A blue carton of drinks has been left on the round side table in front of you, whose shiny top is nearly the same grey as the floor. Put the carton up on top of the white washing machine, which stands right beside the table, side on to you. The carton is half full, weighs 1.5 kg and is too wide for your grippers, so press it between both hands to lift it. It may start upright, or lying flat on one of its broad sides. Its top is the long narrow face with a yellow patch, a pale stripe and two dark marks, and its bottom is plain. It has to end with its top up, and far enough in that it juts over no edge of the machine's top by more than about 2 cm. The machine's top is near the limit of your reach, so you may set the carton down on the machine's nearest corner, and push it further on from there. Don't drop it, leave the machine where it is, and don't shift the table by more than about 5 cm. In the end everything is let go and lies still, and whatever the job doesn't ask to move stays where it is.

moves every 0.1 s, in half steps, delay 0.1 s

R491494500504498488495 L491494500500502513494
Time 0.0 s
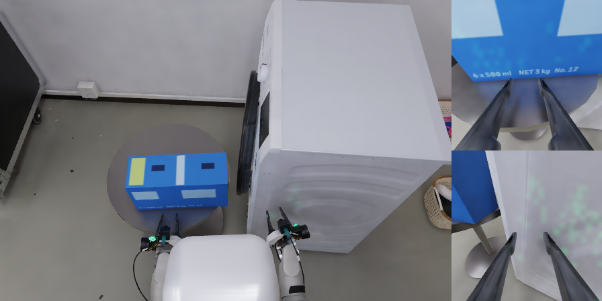C559 R537761357476506597597491524041e546755272 L453765353498507600600504501041e454755268

R479488501507498477495 L479486501500504527494
R484490501505498480500 L484488501501504521500
R484490501505498480493 L484490501501504521494
R479486503508498475493 L479486501502504528494
R483488503506496483500e517498506 L484488501501502521500e470496498
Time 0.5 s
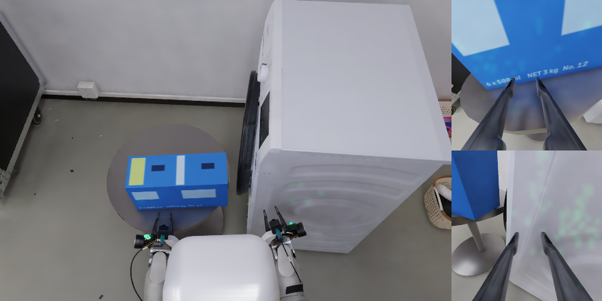C559 R532758357476505597592470525032e547755273 L448762353500506600597526499032e449754268

R484488501505496480493e520498505 L487490500501504521493e469494500
R479486501507498472494 L481486502502506528494
R484490501507498481500 L484488501501504521500
R484490501507498481494 L484486501503502521493
R479486501508498475494 L479484501502504528493
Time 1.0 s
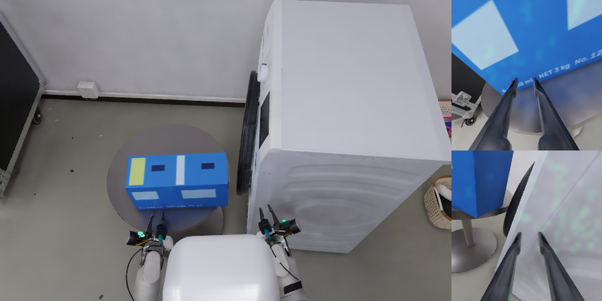C559 R527756357475505597584452525024e548754274 L444759353502505600589544496023e443753268

R484488501506498483500 L486488502502504519500
R484488501507498481493 L486488502504502520494
R479486503509498473493 L479486501504504529494
R484488501506498483500 L484488501501502521500
R484488501506498483494 L484488501501502521494
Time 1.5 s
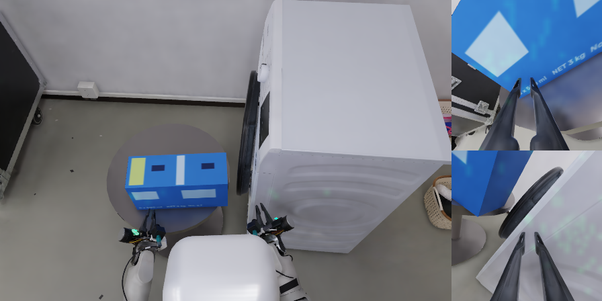C559 R523753357474504596574436523015e549754276 L439756353503505600578562495015e437751268

R479486501509498473495 L479484501504504529495
R484488501507498481500 L486488502503504521500
R484490501507498481500 L486488502501504521500
R479488503508498475500 L481486502502504528500
R484488501504496482500 L484488501504502520500
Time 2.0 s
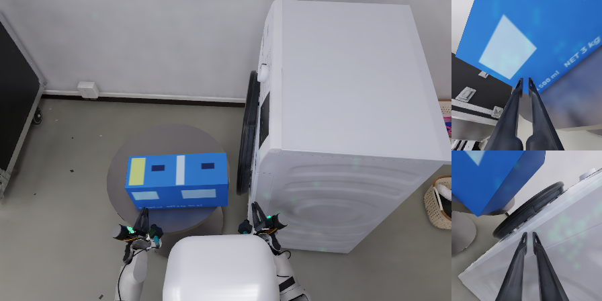C559 R518750358473503596558421519009e549753278 L434753353505504600562578493010e432748268

R484488501505496480500 L484488501504504520500
R479486501509498473500 L479486501504504529500
R484490501507498481500 L484488501503502521500
R484490501507498481500 L484488501503502521500
R479488503509498473500 L479486501504502529500
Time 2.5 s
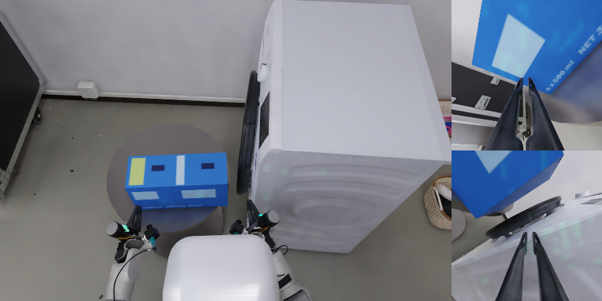C559 R514747358472502596542410515009e549753281 L430751353508503600546589494010e428745268

R484490501507498481500 L484490501504502520500
R484488501507498481500 L484490501504502520500
R479486501508498475500 L479486501504504529500
R484488501507498481500 L484488501503502521500
R484490501507498481500 L484488501504502520500
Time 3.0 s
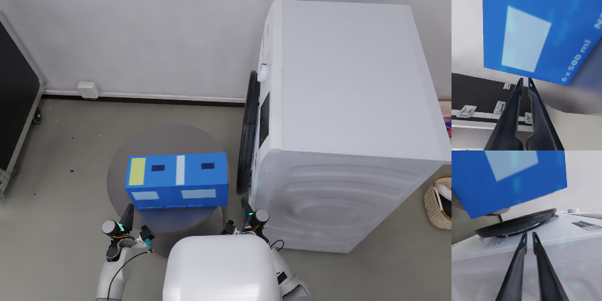C559 R509744358471501596524403509009e549752284 L426748354509501600526597496010e424742269

R479488501508498475500 L479486503505504527500
R484490501507500481500 L483490503503502521500
R484490501507500481491 L484490501503502521490
R479488503508498475491 L479486501505502527490
R483488503507498481500 L484488501504502520500
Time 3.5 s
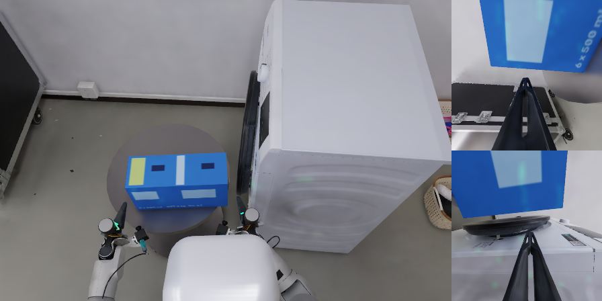C559 R504741359470501595503400502000e548751287 L421745354511500599504600499000e421739269

R493496501504500493500 L494496499501500507500
hold
hold
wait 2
R496500512 L500498513
R496498522 L499498524
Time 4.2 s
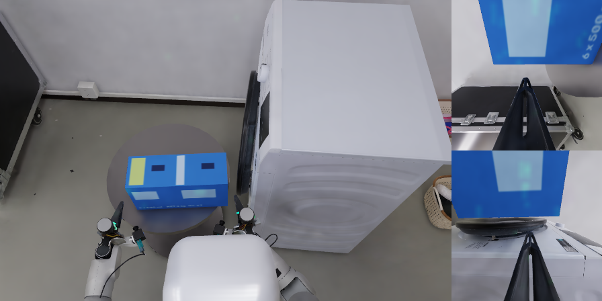C559 R503741360470501595500400500000e547750289 L420744355511500599500600500000e420738271

R496496527 L501498530
R495498529 L501498530
R495498529 L501498530
R497496521 L500498522
R497496521 L500498522
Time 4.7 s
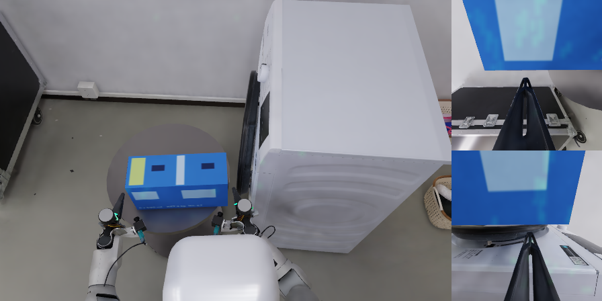C559 R502741366470500595499400500000e545747294 L420744362511500599500600500000e422738278

R497498525 L501500525
R497498530 L501498530
R495498529 L501498530
R495496529 L501496530
R497496521 L502498523
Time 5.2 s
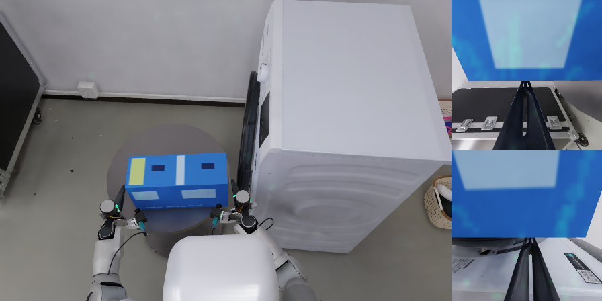C559 R501741373470501595499400500000e542744298 L419744369511501599500600499000e424737284

R491496513 L510498516500506500500
R486500511 L516500512500510500500
R484498505e497488514 L513498509502508501500
R486498502e501490512 L513498504500506500500
R479498498 L521500502500506500500
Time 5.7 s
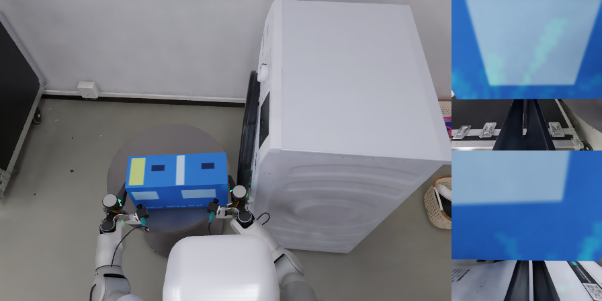C559 R498741376471501596500400501000e539742302 L422744371517500599500600500000e426736288

R470498497 L529500501501510498500
R473498496 L521502502501508498500
R477486493502494501500 L519490503503508499500
R480474490504494502500 L519478503503508499500
R481464488505494503500 L521468503504510500500
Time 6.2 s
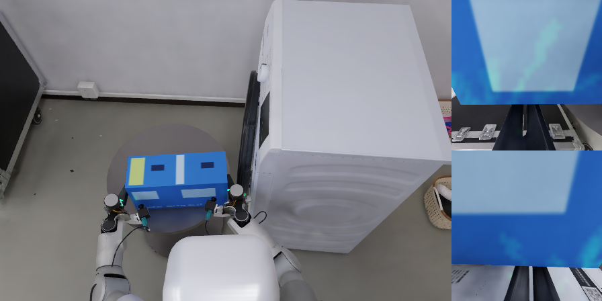C559 R497740376475501597499400501000e538741303 L423743371518501598499600499000e425736288

R483460489507494504500e510490512 L521462503509510500500
R484458492508494502500e511488514 L521460503510510498500
R482456491511494501500 L521458503510510498500
R484466492508494502500 L521466503507510499500
R485468490505492503500 L521466503507510499500
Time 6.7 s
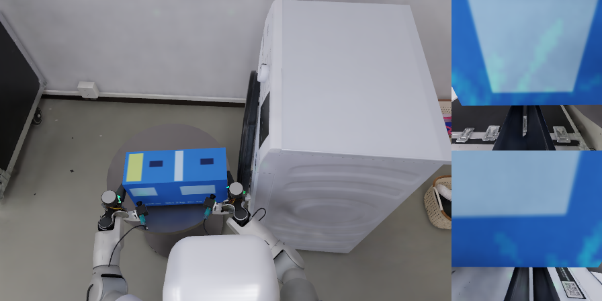C559 R498733376476498597499400497000e540739304 L423736372519498598499600502000e424734288

R485462490507494504500 L521462503510510498500
R485458490508494502500 L521458503510510498500
R485460490508494502500 L521460503509510500500
R487458491508494502500 L521458503509510500500
R487458491508496502500e505484513 L523458503510512498500
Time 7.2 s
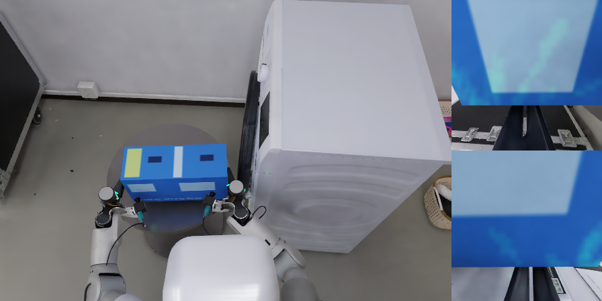C559 R498726375477494597499400493000e541738305 L424729372521494598499600506000e423733289

R486466493507494504500e505486512 L521466502508510497500
R482468491506492501500 L520466501507510499500
R483464489506494501500 L520462501509510500500
R486460488508494502500 L521458502509510500500
R486460488508494502500 L521460502509512500500
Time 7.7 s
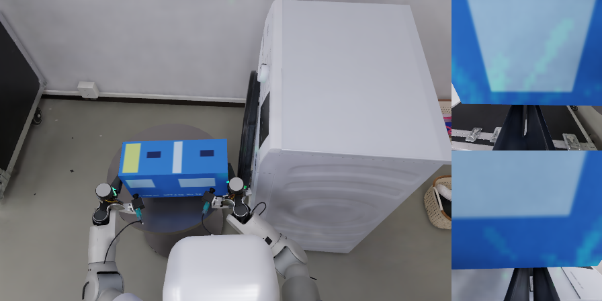C559 R498719375480490597498401490000e542736307 L424722373523491597499600510000e422731290

R485460490508494502500 L521458502510512498500
R485460490508494502500 L521458502510512498500
R485468490505494503500 L520466501507510499500
R483480489504492502500 L520480501504508500500
R482488491504492502500 L519488498504508500500
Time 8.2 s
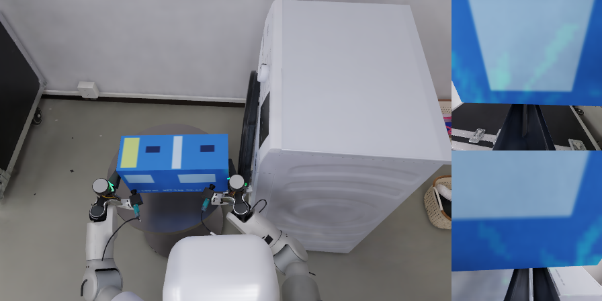C559 R499713375481487597498401486000e542734308 L425716373525488596499599513000e422729291

R482490491504492502500 L519488498504508500500
R482490491502492501500 L519488498504508500500
R482492491502492501500 L518490500505508498500
R482492491503492504500 L518490500505508498500
R482492491503492504500 L518490500504508500500
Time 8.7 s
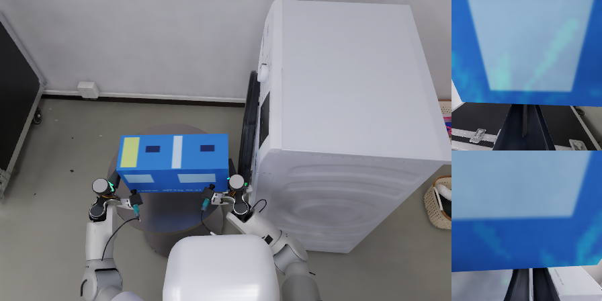C559 R499713374481486597498401486000e542734308 L425716373525487596499599513000e422729291

R482492491502492501500e502494505 L519490498503508499500
R482492491502492501500e502494505 L519490498503508499500
R484492492502492501500 L519490498504508500500
R484492492502492501500 L520490501505508498500
R482492491502492501500 L520490501505508498500
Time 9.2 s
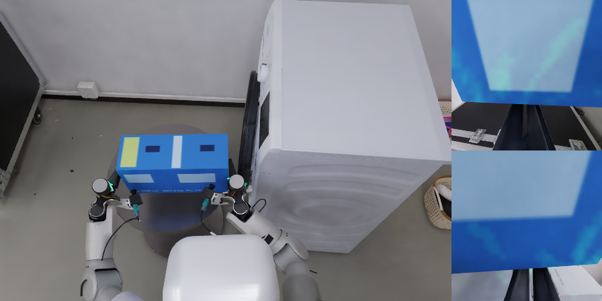C559 R499713374482487597499401486000e542734309 L425716373525487596499599513000e422729291

R482492491502492501500 L518492500504508500500
R482492491502490501500 L519492498504508500500
R482492491504490502500 L521492499503508499500
R485480490504492500500 L521480499504508500500
R487468491504492500500 L522466500507508499500
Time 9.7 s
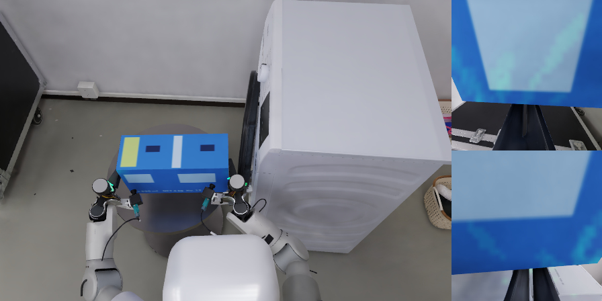C559 R499712374481487597498401486000e542733309 L425716373525488596499599513000e422729291

R487460491506492501500 L524458501507508499500
R487462489506494501500 L524458501507508499500
R487462489505494503500 L524458501509510500500
R487462489505492503500 L524458501510510498500
R487462489506492501500 L525460499507510499500
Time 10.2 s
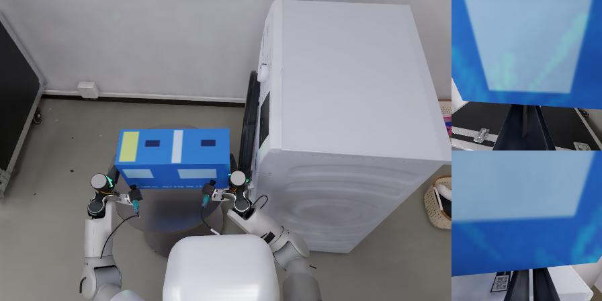C559 R500704374483483597498401483000e542731311 L426708374526484595499599516000e422727293

R487470491504492500500 L523468498505508498500
R487470491504492502500 L523464498507508499500
R487466489504492502500 L525462499507510499500
R487462489506494501500e505476512 L525458499509510500500
R487464489506494501500e507474512 L525460499507508499500
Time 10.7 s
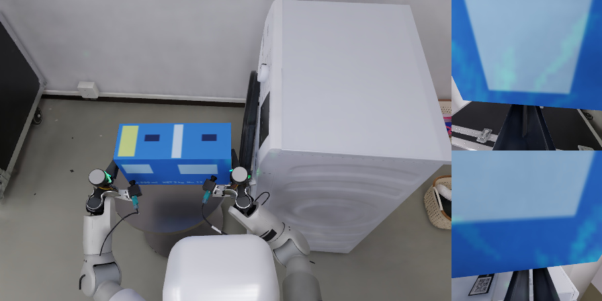C559 R501698374483482597499402481000e542728312 L427702374526483595500598518000e422725294

R487464489505492498500 L525460499507508499500
R487464489504492500500 L525460499507510499500
R487464489504492500500 L525460499507510499500
R487470491504492500500 L525468499507510499500
R487470491504492500500 L525470499507510499500
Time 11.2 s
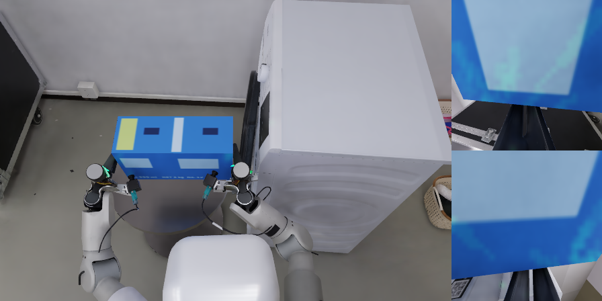C559 R502690374484478596498403478000e544723315 L428694374526479594500598522000e422721296

R487468491504492500500 L527468500504510500500
R489466490504492500500 L527464500506510501500
R488468492504492500500e505472509 L525462499507510499500
R487466491504492500500e507470508 L525462499507510499500
R487466489505494498500 L528462498506510501500
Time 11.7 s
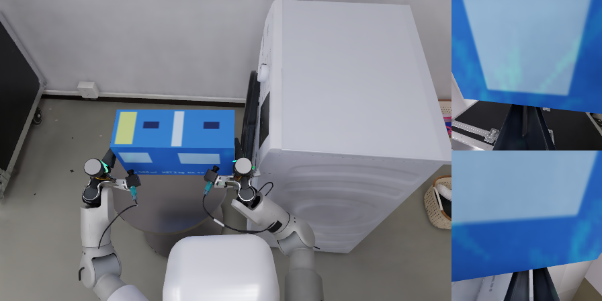C559 R503684374485476596498403476000e544719316 L429687375527477594500597524000e423719298

R489468490504494500500 L528464498506510501500
R487474491503494499500 L525470499506510501500
R487472491503494499500 L525470499504508500500
R487470491504492500500 L526466497504508500500
R487468491504492500500e506470505 L528462498507510499500
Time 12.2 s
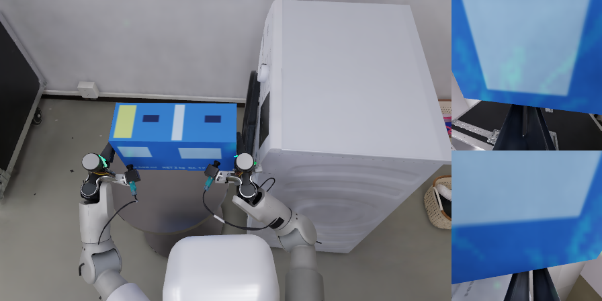C559 R505676373487473595498404473000e544714317 L430680375527475593500597526000e424715300

R487468491503492499500e506466505 L525462499507510499500
R487466489505494498500 L528464498506510501500
R487468491505494498500 L528464498506510501500
R488468492504494500500 L528464498506510501500
R487474491503492499500 L526468497506510501500
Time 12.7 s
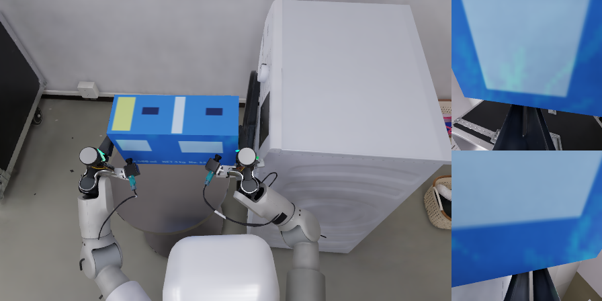C559 R506669373488471595497405470000e545708318 L431674376527472592501596528000e425711302

R485474490503490499500e504474500 L525468499506508501500
R485470490503492499500e504468500 L525466499505508503500
R487466489505494498500 L529462496508510502500
R487468489505494498500 L529462496506510501500
R488470492505492498500 L528462498506510501500
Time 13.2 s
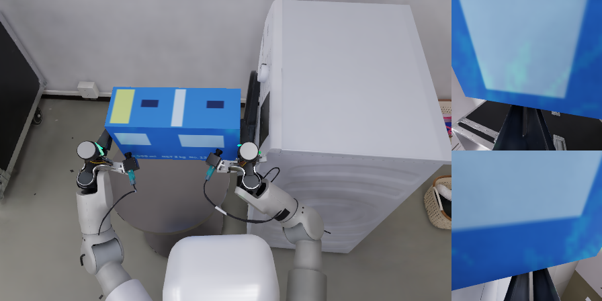C559 R506663373488469594498405468000e546702318 L432667376527470591501595531000e426707304

R487468491505492498500 L528462498508510502500
R487468491504494497500 L529462496508510502500
R485472490503492499500 L527466495506510501500
R486474488503492499500e504472495 L529468496506510501500
R489472490505492498500e507470495 L530466497505510503500
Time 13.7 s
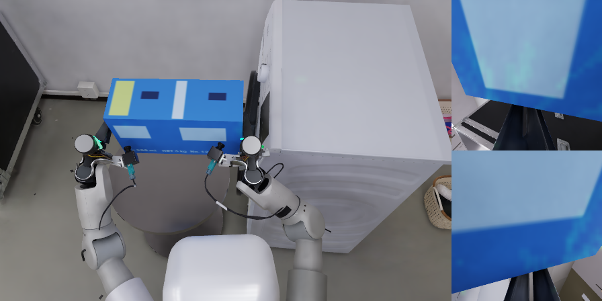C559 R508655373489467594498406467000e545697317 L433660376528467590502594533000e429701306

R494468490506494496500 L536462495507510504500
R492470489504492497500 L534462494508510502500
R492470489504492497500 L533462496508510502500
R491472491504492500500 L533464496508510502500
R498476490504494500500 L538468494507510504500
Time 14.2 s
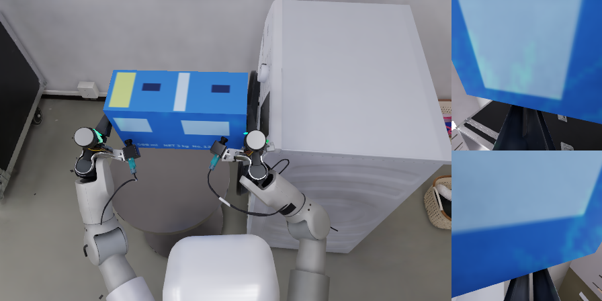C559 R510648372490464593497407464000e547692316 L436653377529465589502593536000e432696307

R503478490505494498500 L543470494505510503500
R505476489504492497500 L547470494505510503500
R505478489504492497500e515480492 L547470494507510504500
R505478489505494498500e516478490 L546470493508510502500
R494486490504494497500 L535478493506508501500
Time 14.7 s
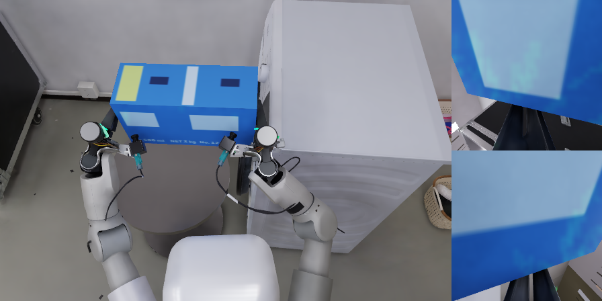C559 R516644372491462592497408461000e550689315 L442648377531463588502593538000e435693308

R495492491502492496500 L538484494505508503500
R504494491502492496500 L546486493505510503500
R512492490504492497500 L553484493505510503500
R509492491503492499500 L551486492505510503500
R509494491503492499500 L551486492505510503500
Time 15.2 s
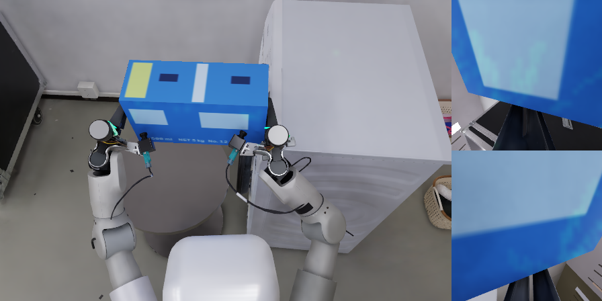C559 R521642371491461592496408460000e554688314 L447647377532462587502592539000e437692309

R507494490504492497500 L548488493504510502500
R507496490502492496500 L551490492504510502500
R509498491502492496500 L551490492505510503500
R509500491501492498500 L551492492505512503500
R509500491501492498500e523496489 L551492492505510503500
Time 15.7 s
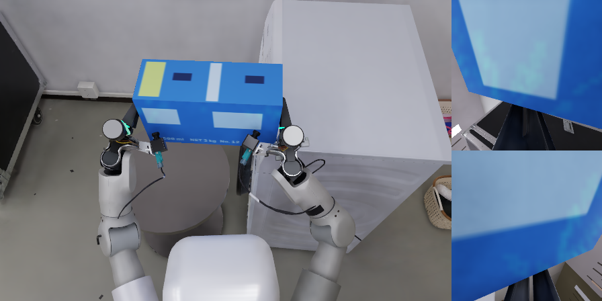C559 R529642371492460591496409460000e559689312 L455646377534462586502592540000e440693310

R509498491504490497500e524494487 L552494490504510502500
R510496489504492495500 L552494490504510502500
R504496491502492496500 L546494492504510502500
R504498491501492498500 L546494492505510503500
R508500493503492499500 L549494491505510503500
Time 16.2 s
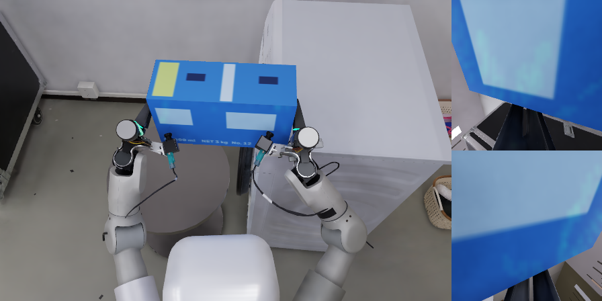C559 R536642370492459591496409459000e565689309 L462646377535461585502591541000e442694311

R511500492504492497500 L552492490505510503500
R509498491502492496500 L552492490505510503500
R509496491504492497500 L550492489505510503500
R509498491504492497500 L551492487505508503500
R506498492502492496500 L548494488504508502500
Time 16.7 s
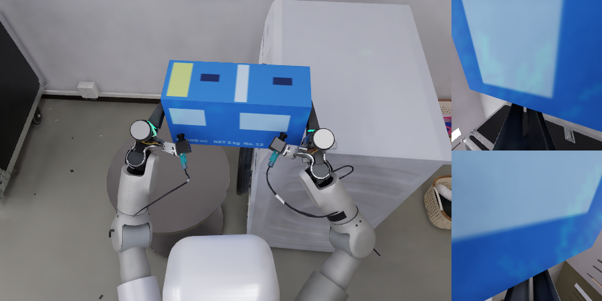C559 R543642370492458591496409458000e569690307 L469646376536460584503591542000e446694312

R506498492502492496500 L547496490503510504500
R508498493504492497500 L549494491505510504500e511492501
R508498493503492499500 L550492489505510503500
R508498493503492499500 L549492486505510503500
R510498494504492497500 L551492487504510502500
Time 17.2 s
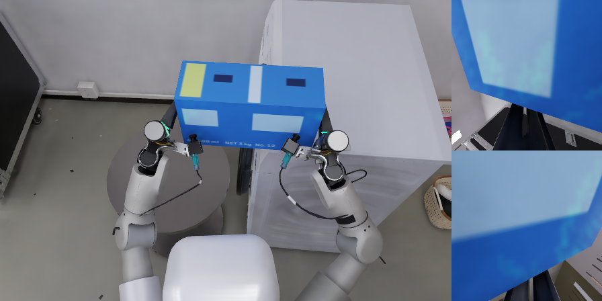C559 R550642369492458590496410457000e572691305 L476647377538460583503591542000e448694313

R512498495502492496500 L554492486505510503500
R507498495502492496500 L547492485505508503500
R505496494503492499500 L546492487504508502500
R508496493503492499500 L549492486505510503500
R511498492504492497500 L551492487505510503500
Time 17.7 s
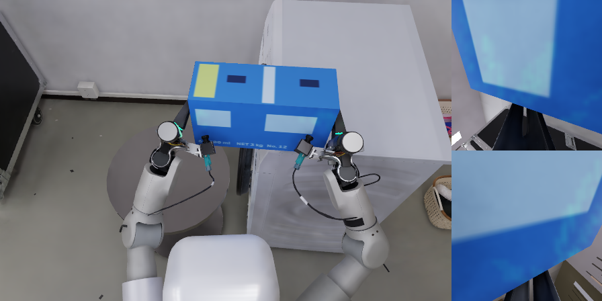C559 R557642369492457590496410457000e575692303 L483647376540459582503590543000e452694313

R510498494504492497500 L551494487505510504500
R510496494504492497500 L552492485505510504500
R510496494502492496500 L551492487504508502500
R505498494502492496500 L546492487504508502500
R505496494504492497500 L547492485505510503500
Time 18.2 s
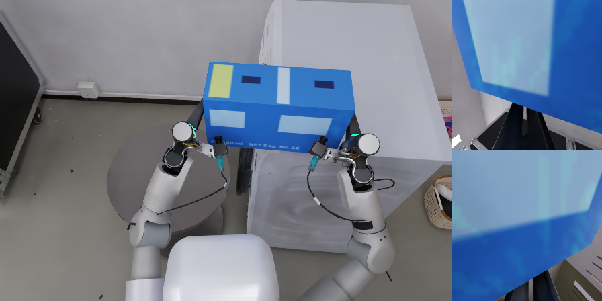C559 R565643368492457590495410456000e578692300 L491647376541460582503590543000e457692313

R507496495504492497500 L548492484505510503500
R511496496503494499500 L550494484505510503500
R509496495504494497500 L549492486505508503500
R505496494504492497500 L547492485505508503500
R503496495504492497500 L544492484505508503500
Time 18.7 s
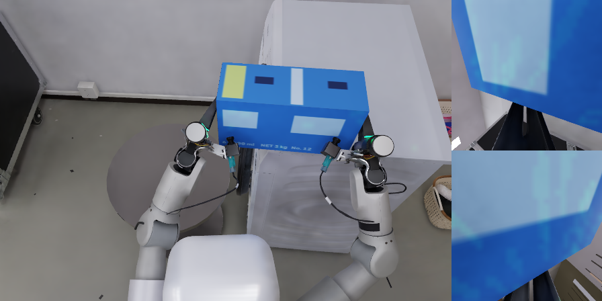C559 R572643368492456589495411455000e579692299 L498647376543459580503590544000e462691313

R500496496502492496500 L541492485504508502500
R500496496502492496500 L538492485504508502500
R495498496504492497500 L537496485505508503500
R493500496506492496500 L535498484507508504500
R493502496506492496500 L534500485508508502500
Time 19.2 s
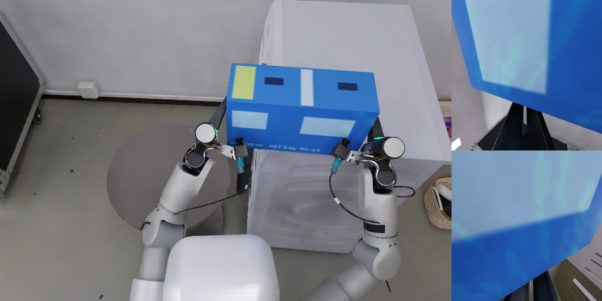C559 R576644367492454589495411454000e580693298 L502647375543458580503589546000e465690312

R493502496504492497500 L533502487506508501500
R490502497504492497500 L530502488505508503500e501494498
R488500496504492497500 L529500487505506503500e501492498
R486500497504490497500 L525496486507506504500
R486500497504492495500 L526496484505508503500
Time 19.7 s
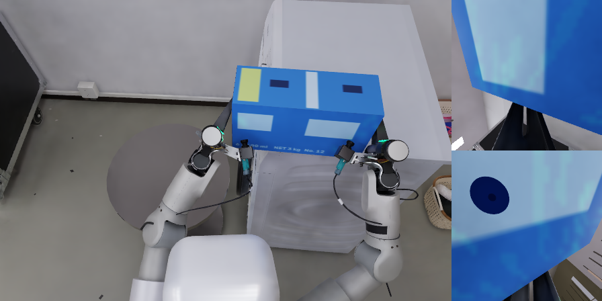C559 R579645367492453588495412453000e581694297 L505649376543456578503588548000e465690312

R487500498504492497500 L528498485504508502500
R486498497504492497500 L527498486504508502500
R486500497504492497500 L525498486505508503500
R484500497504492495500 L525500486505508503500
R484502497504492495500 L525502486506508501500
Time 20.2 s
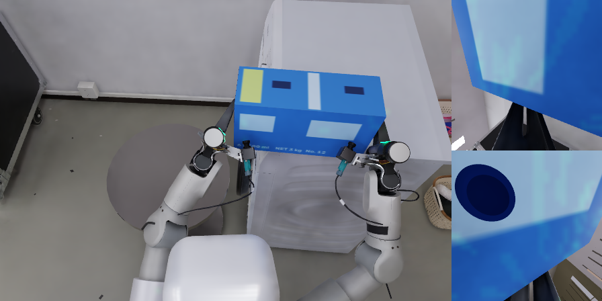C559 R580646367492452587495413451000e581695297 L506650375544455578504587549000e466691312

R484502497506492496500 L525502486506506501500
R484502497505492498500 L525502486505506503500
R484500497504492497500 L525502486505508503500
R484500497504492495500 L525502486506508501500
R484500497504492495500 L525500486505506503500
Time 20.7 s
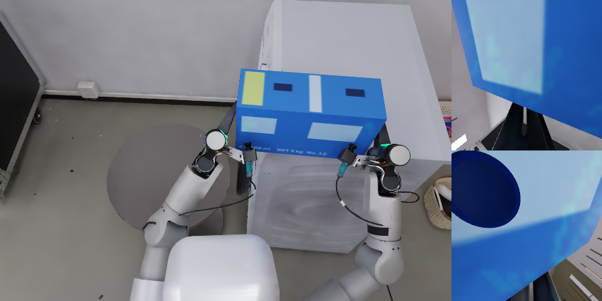C559 R581648367492449586495414449000e582696296 L507651375544453577504586551000e466692312

R483500498504492497500 L522498486505506504500e499492497
R482498500502492496500 L522498486503508504500e499492497
R482498500500494496500 L522498486503508504500
R482498500499494497500 L522498486503508504500
R482498500501494498500 L522498486503508504500
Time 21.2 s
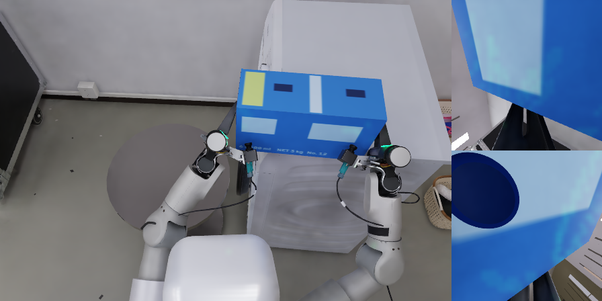C559 R581648366491449585495415448000e582696296 L507651375543452576504586552000e465692312

R482498500501494498500 L522498486503508504500
R482498500502492496500 L522498486503508504500
R482498500502492496500 L522498486503508504500
R482498500501494498500 L522498486503508504500
R482498500501494498500 L522498486503508504500
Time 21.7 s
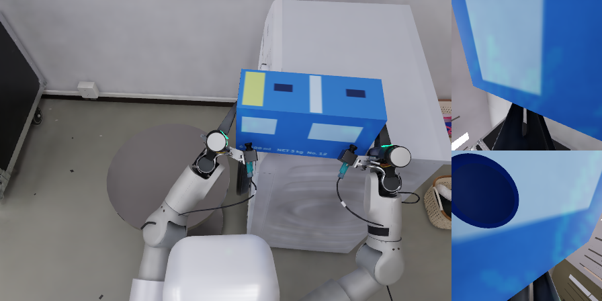C559 R581648366491448585495415448000e582696296 L507651375543452576504585552000e465692312

R480498499502494496500 L522498486503508504500
R480498499500492496500 L522498486503508504500
R480498499500492496500 L522498486503508504500
R493498496500498500500 L511498487503508504500
R505498494501502503500 L498498490503508504500
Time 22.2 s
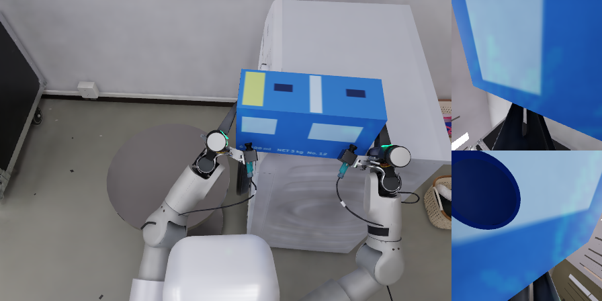C559 R581648366492449585495415448000e583696295 L507651375544452576504585552000e464692312

R513500491503504504500 L490500493501506503500
R517502488500506504500 L487506494497504501500
R515506487496506505500 L487510494495504502500
R508512484491504505500 L491520496490504502500
R502514479487504503500 L495526493487504503500
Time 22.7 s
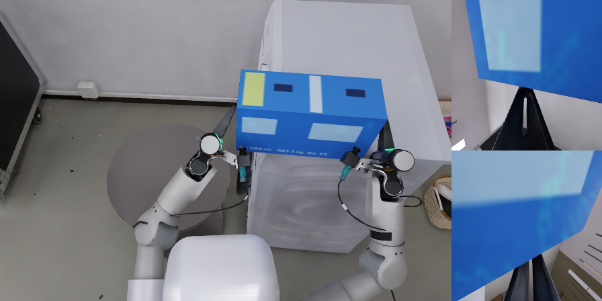C559 R583649363497451587496413450000e584697293 L505653373549455575504587549000e459694313

R500516478487504503500 L497528492486504502500
R499516479487502503500 L497528492486504502500
R500512487491502500500 L498520495490504502500
R499510484493502501500 L498520495490504502500
R498514481490502502500 L499524493487506503500
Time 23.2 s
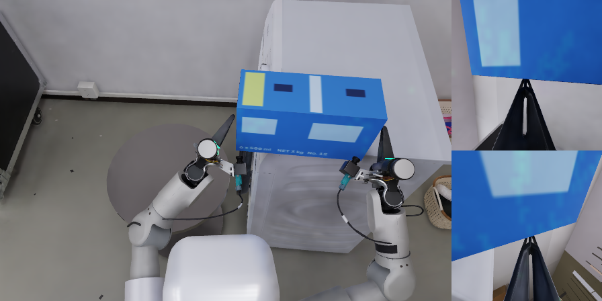C559 R583652359500458591496409458000e587697287 L504659371553464577503591541000e454698314

R499514479488504501500 L499528493487506503500
R499516479487504503500 L497528492487504503500
R501510485492502503500 L498520495490502502500
R501510485491502500500 L498520495490504502500
R498514481488502501500 L500524491487506503500
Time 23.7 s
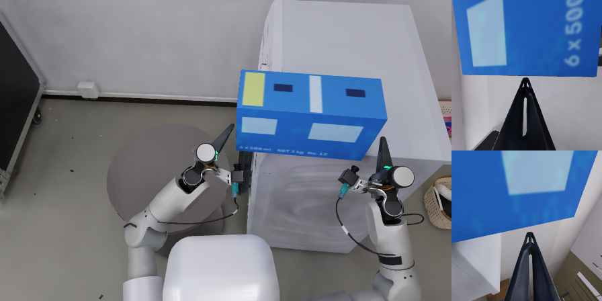C559 R583655355503467594497406467000e589698282 L504665369556473578502595531000e451701314

R499516479488504501500 L497528492486506502500
R499516479488504501500 L497528492486504502500
R499510484490502502500 L498520495490502502500e484498497
R496506494 L504506497e490490497
R494504499 L507500499500502500500
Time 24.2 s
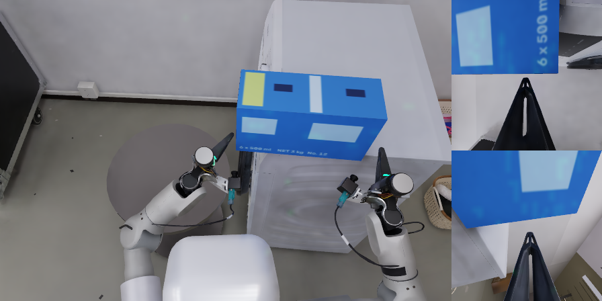C559 R582659351506477597498403477000e590698277 L504671367560483578501598521000e448703314

R496504500500502500500 L510500498
R496506500 L509500500
R495506502 L509500500
R496504500497502501500 L509498500500502500500
R495504502 L509500500
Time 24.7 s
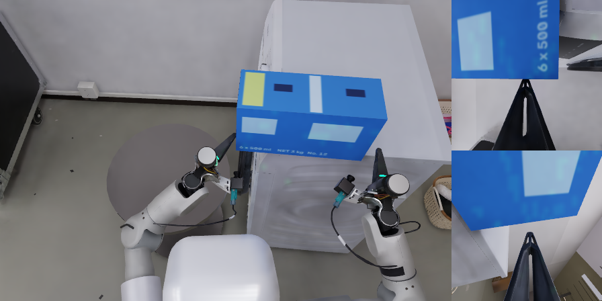C559 R581660351508477597498403477000e590698277 L505671367560483578502598520000e449703314

R493504501 L512500499499504502500
R491506500498500499500 L514500498
R490506502497502501500 L517500497502504501500
R490508502 L520500496
R490508502497502501500 L521500495499506502500e506486501
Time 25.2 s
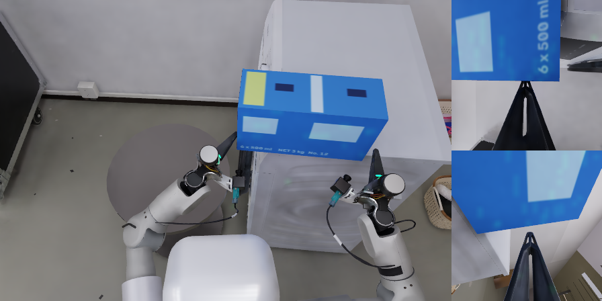C559 R579661351509478597498402478000e590698278 L507671368560482578502598521000e451702314

R490508502 L523500494499508502500e507486499
R487508503497500501500 L522500495501506503500
R488510505496502500500 L522500495
R487510505 L523500494500506500500
R486510502497502501500 L525500494500508500500
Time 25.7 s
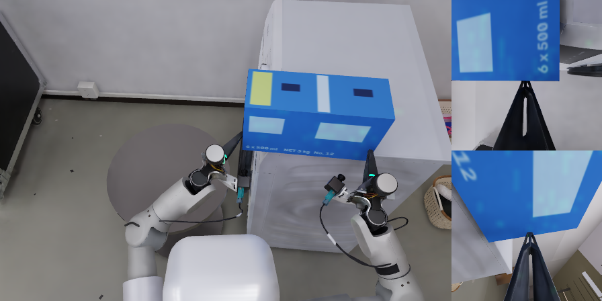C559 R577662352512480597498402480000e590698279 L510671368562483576502598520000e452700314

R487510503 L525500494501508503500
R487510505496502500500 L527500495501506503500
R485512504 L528500494499506502500
R480512504496502500500 L532500494499508502500
R479514505495504502500 L537500494502510501500
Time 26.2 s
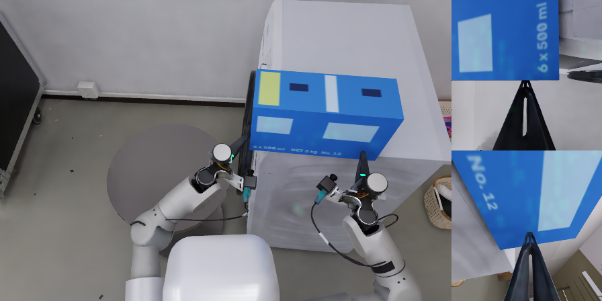C559 R574665353515483597499401483000e590698281 L516671368565484574502598520000e457699314

R477516506495504502500 L539498493502510501500
R478516505496504500500 L538500494501508503500
R482514505 L532498494501508503500
R482514505497504501500 L530498493501508503500
R479516505495506502500 L534498494502508501500
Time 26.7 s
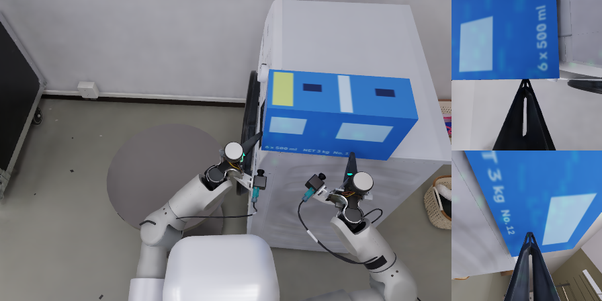C559 R569669354521486597499401486000e588698285 L523671368569484571502598520000e463697314

R478516505495502502500 L537498494502508501500
R480514504496502500500 L535500493499508502500
R482512505496504500500 L530498493499508502500
R488508510 L514498494502506501500
R497502516 L499498493
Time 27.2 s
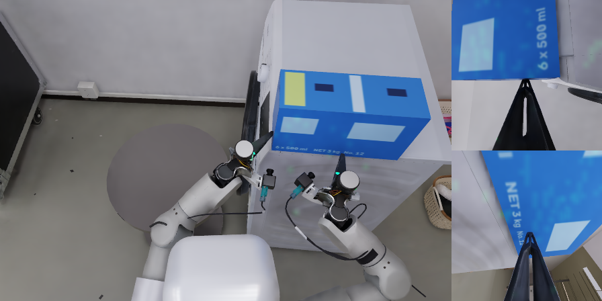C559 R565672355524490597500401490000e587699289 L528671368572485568502598520000e468695312

R501500512 L496500494
R500500509 L494500495e484490501
R498500513 L490500497e479490501
R500500513 L486498497
R501500512 L488498496
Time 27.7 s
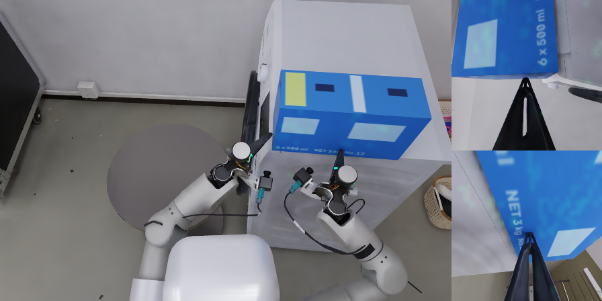C559 R565672359524490597500401490000e586699291 L526671367573484566502598521000e464694313

R500500509 L492502498
R500500509 L493502496
R499502511 L493500496
R500502509 L492500498
R499502506 L495500497
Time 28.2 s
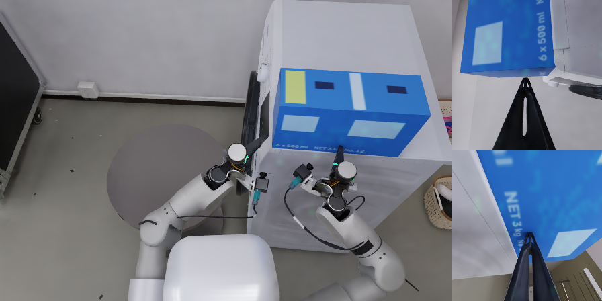C559 R565672361524490597499401490000e585699292 L524671366573484566502598521000e461695313

R499502506 L495500497
R500502509 L495500497
R500502509 L495500497
R500502509 L495500496
R500502509 L494500495
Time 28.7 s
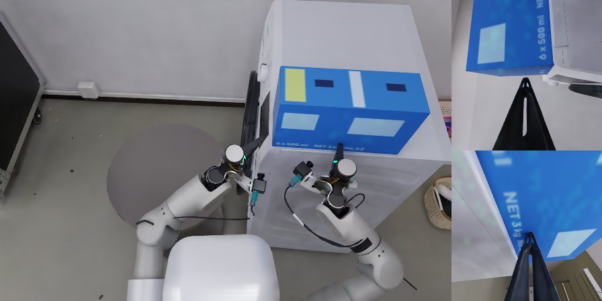C559 R566672362524490597500401489000e584699293 L523671365573484566502598521000e459695314

R500502509 L493502496
R500502509 L495502497
R500504509 L495500497
R500504509 L493500496e489492499
R500502509 L495500497
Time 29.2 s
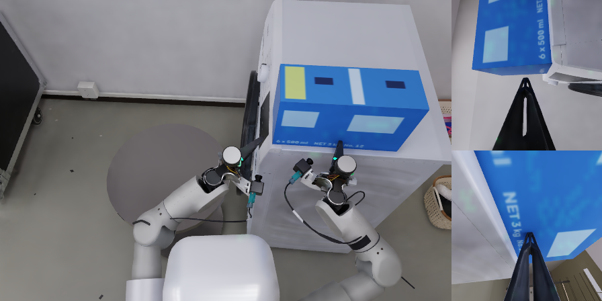C559 R566671364524489597499401489000e584699295 L521672364573484567502598520000e458695314

R499502506
R499504502
hold
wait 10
R497496492 L496494489
R493490483 L494488481
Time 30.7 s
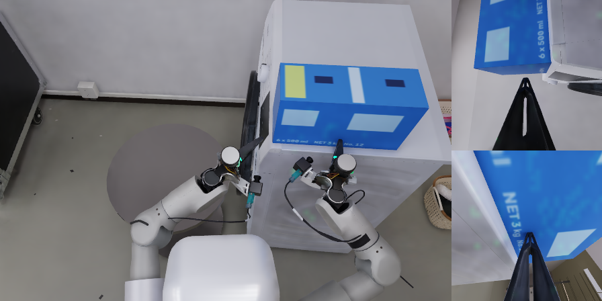C559 R565672365524490597500400490000e583699295 L521671363573485567502598521000e456695314

R491484478 L491484478
R492482476 L491482478
R495486479 L494484481
R495486479 L494486481
R494484477 L492486480
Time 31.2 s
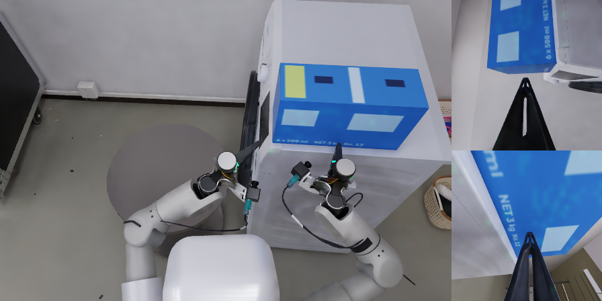C559 R563668359524491597500400491000e584697294 L519667358573485567502598521000e452693313

R492482476 L491484478
R492482476 L491482478
R495484479 L494486481
R499490488 L496492489
R500496496e504492491
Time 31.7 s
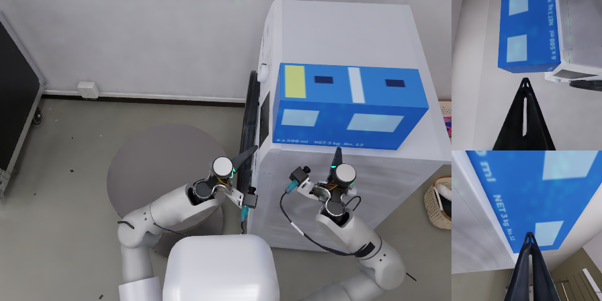C559 R562665355524490597500400490000e584696293 L517664353573484567502598521000e450692313

hold
hold
hold
hold
hold
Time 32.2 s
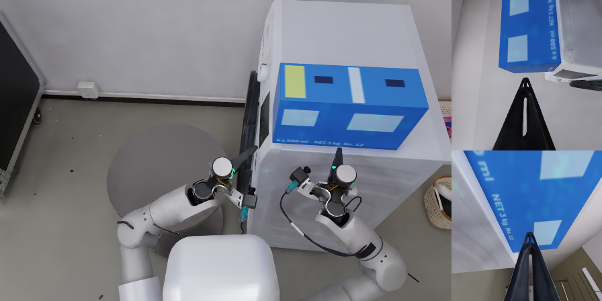C559 R562664354524490597499401490000e584695292 L517664353573484567502598521000e450692313

hold
hold
hold
hold
hold
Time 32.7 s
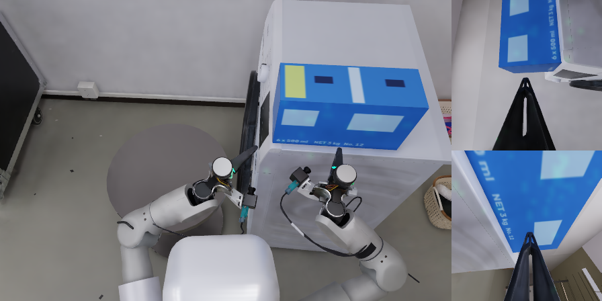C559 R562664354524490597499400490000e584695292 L517664353573484567502598521000e450692313

hold
hold
hold
hold
hold
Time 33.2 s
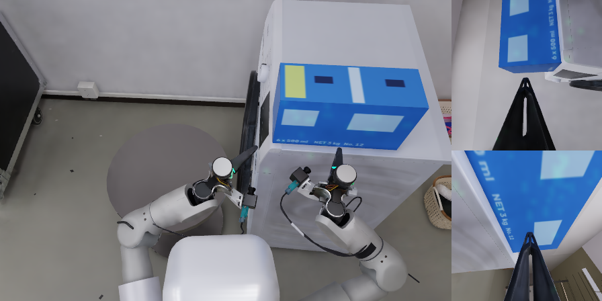C559 R562664354524490597499400490000e584695292 L517664353573484567502598521000e450692313

done
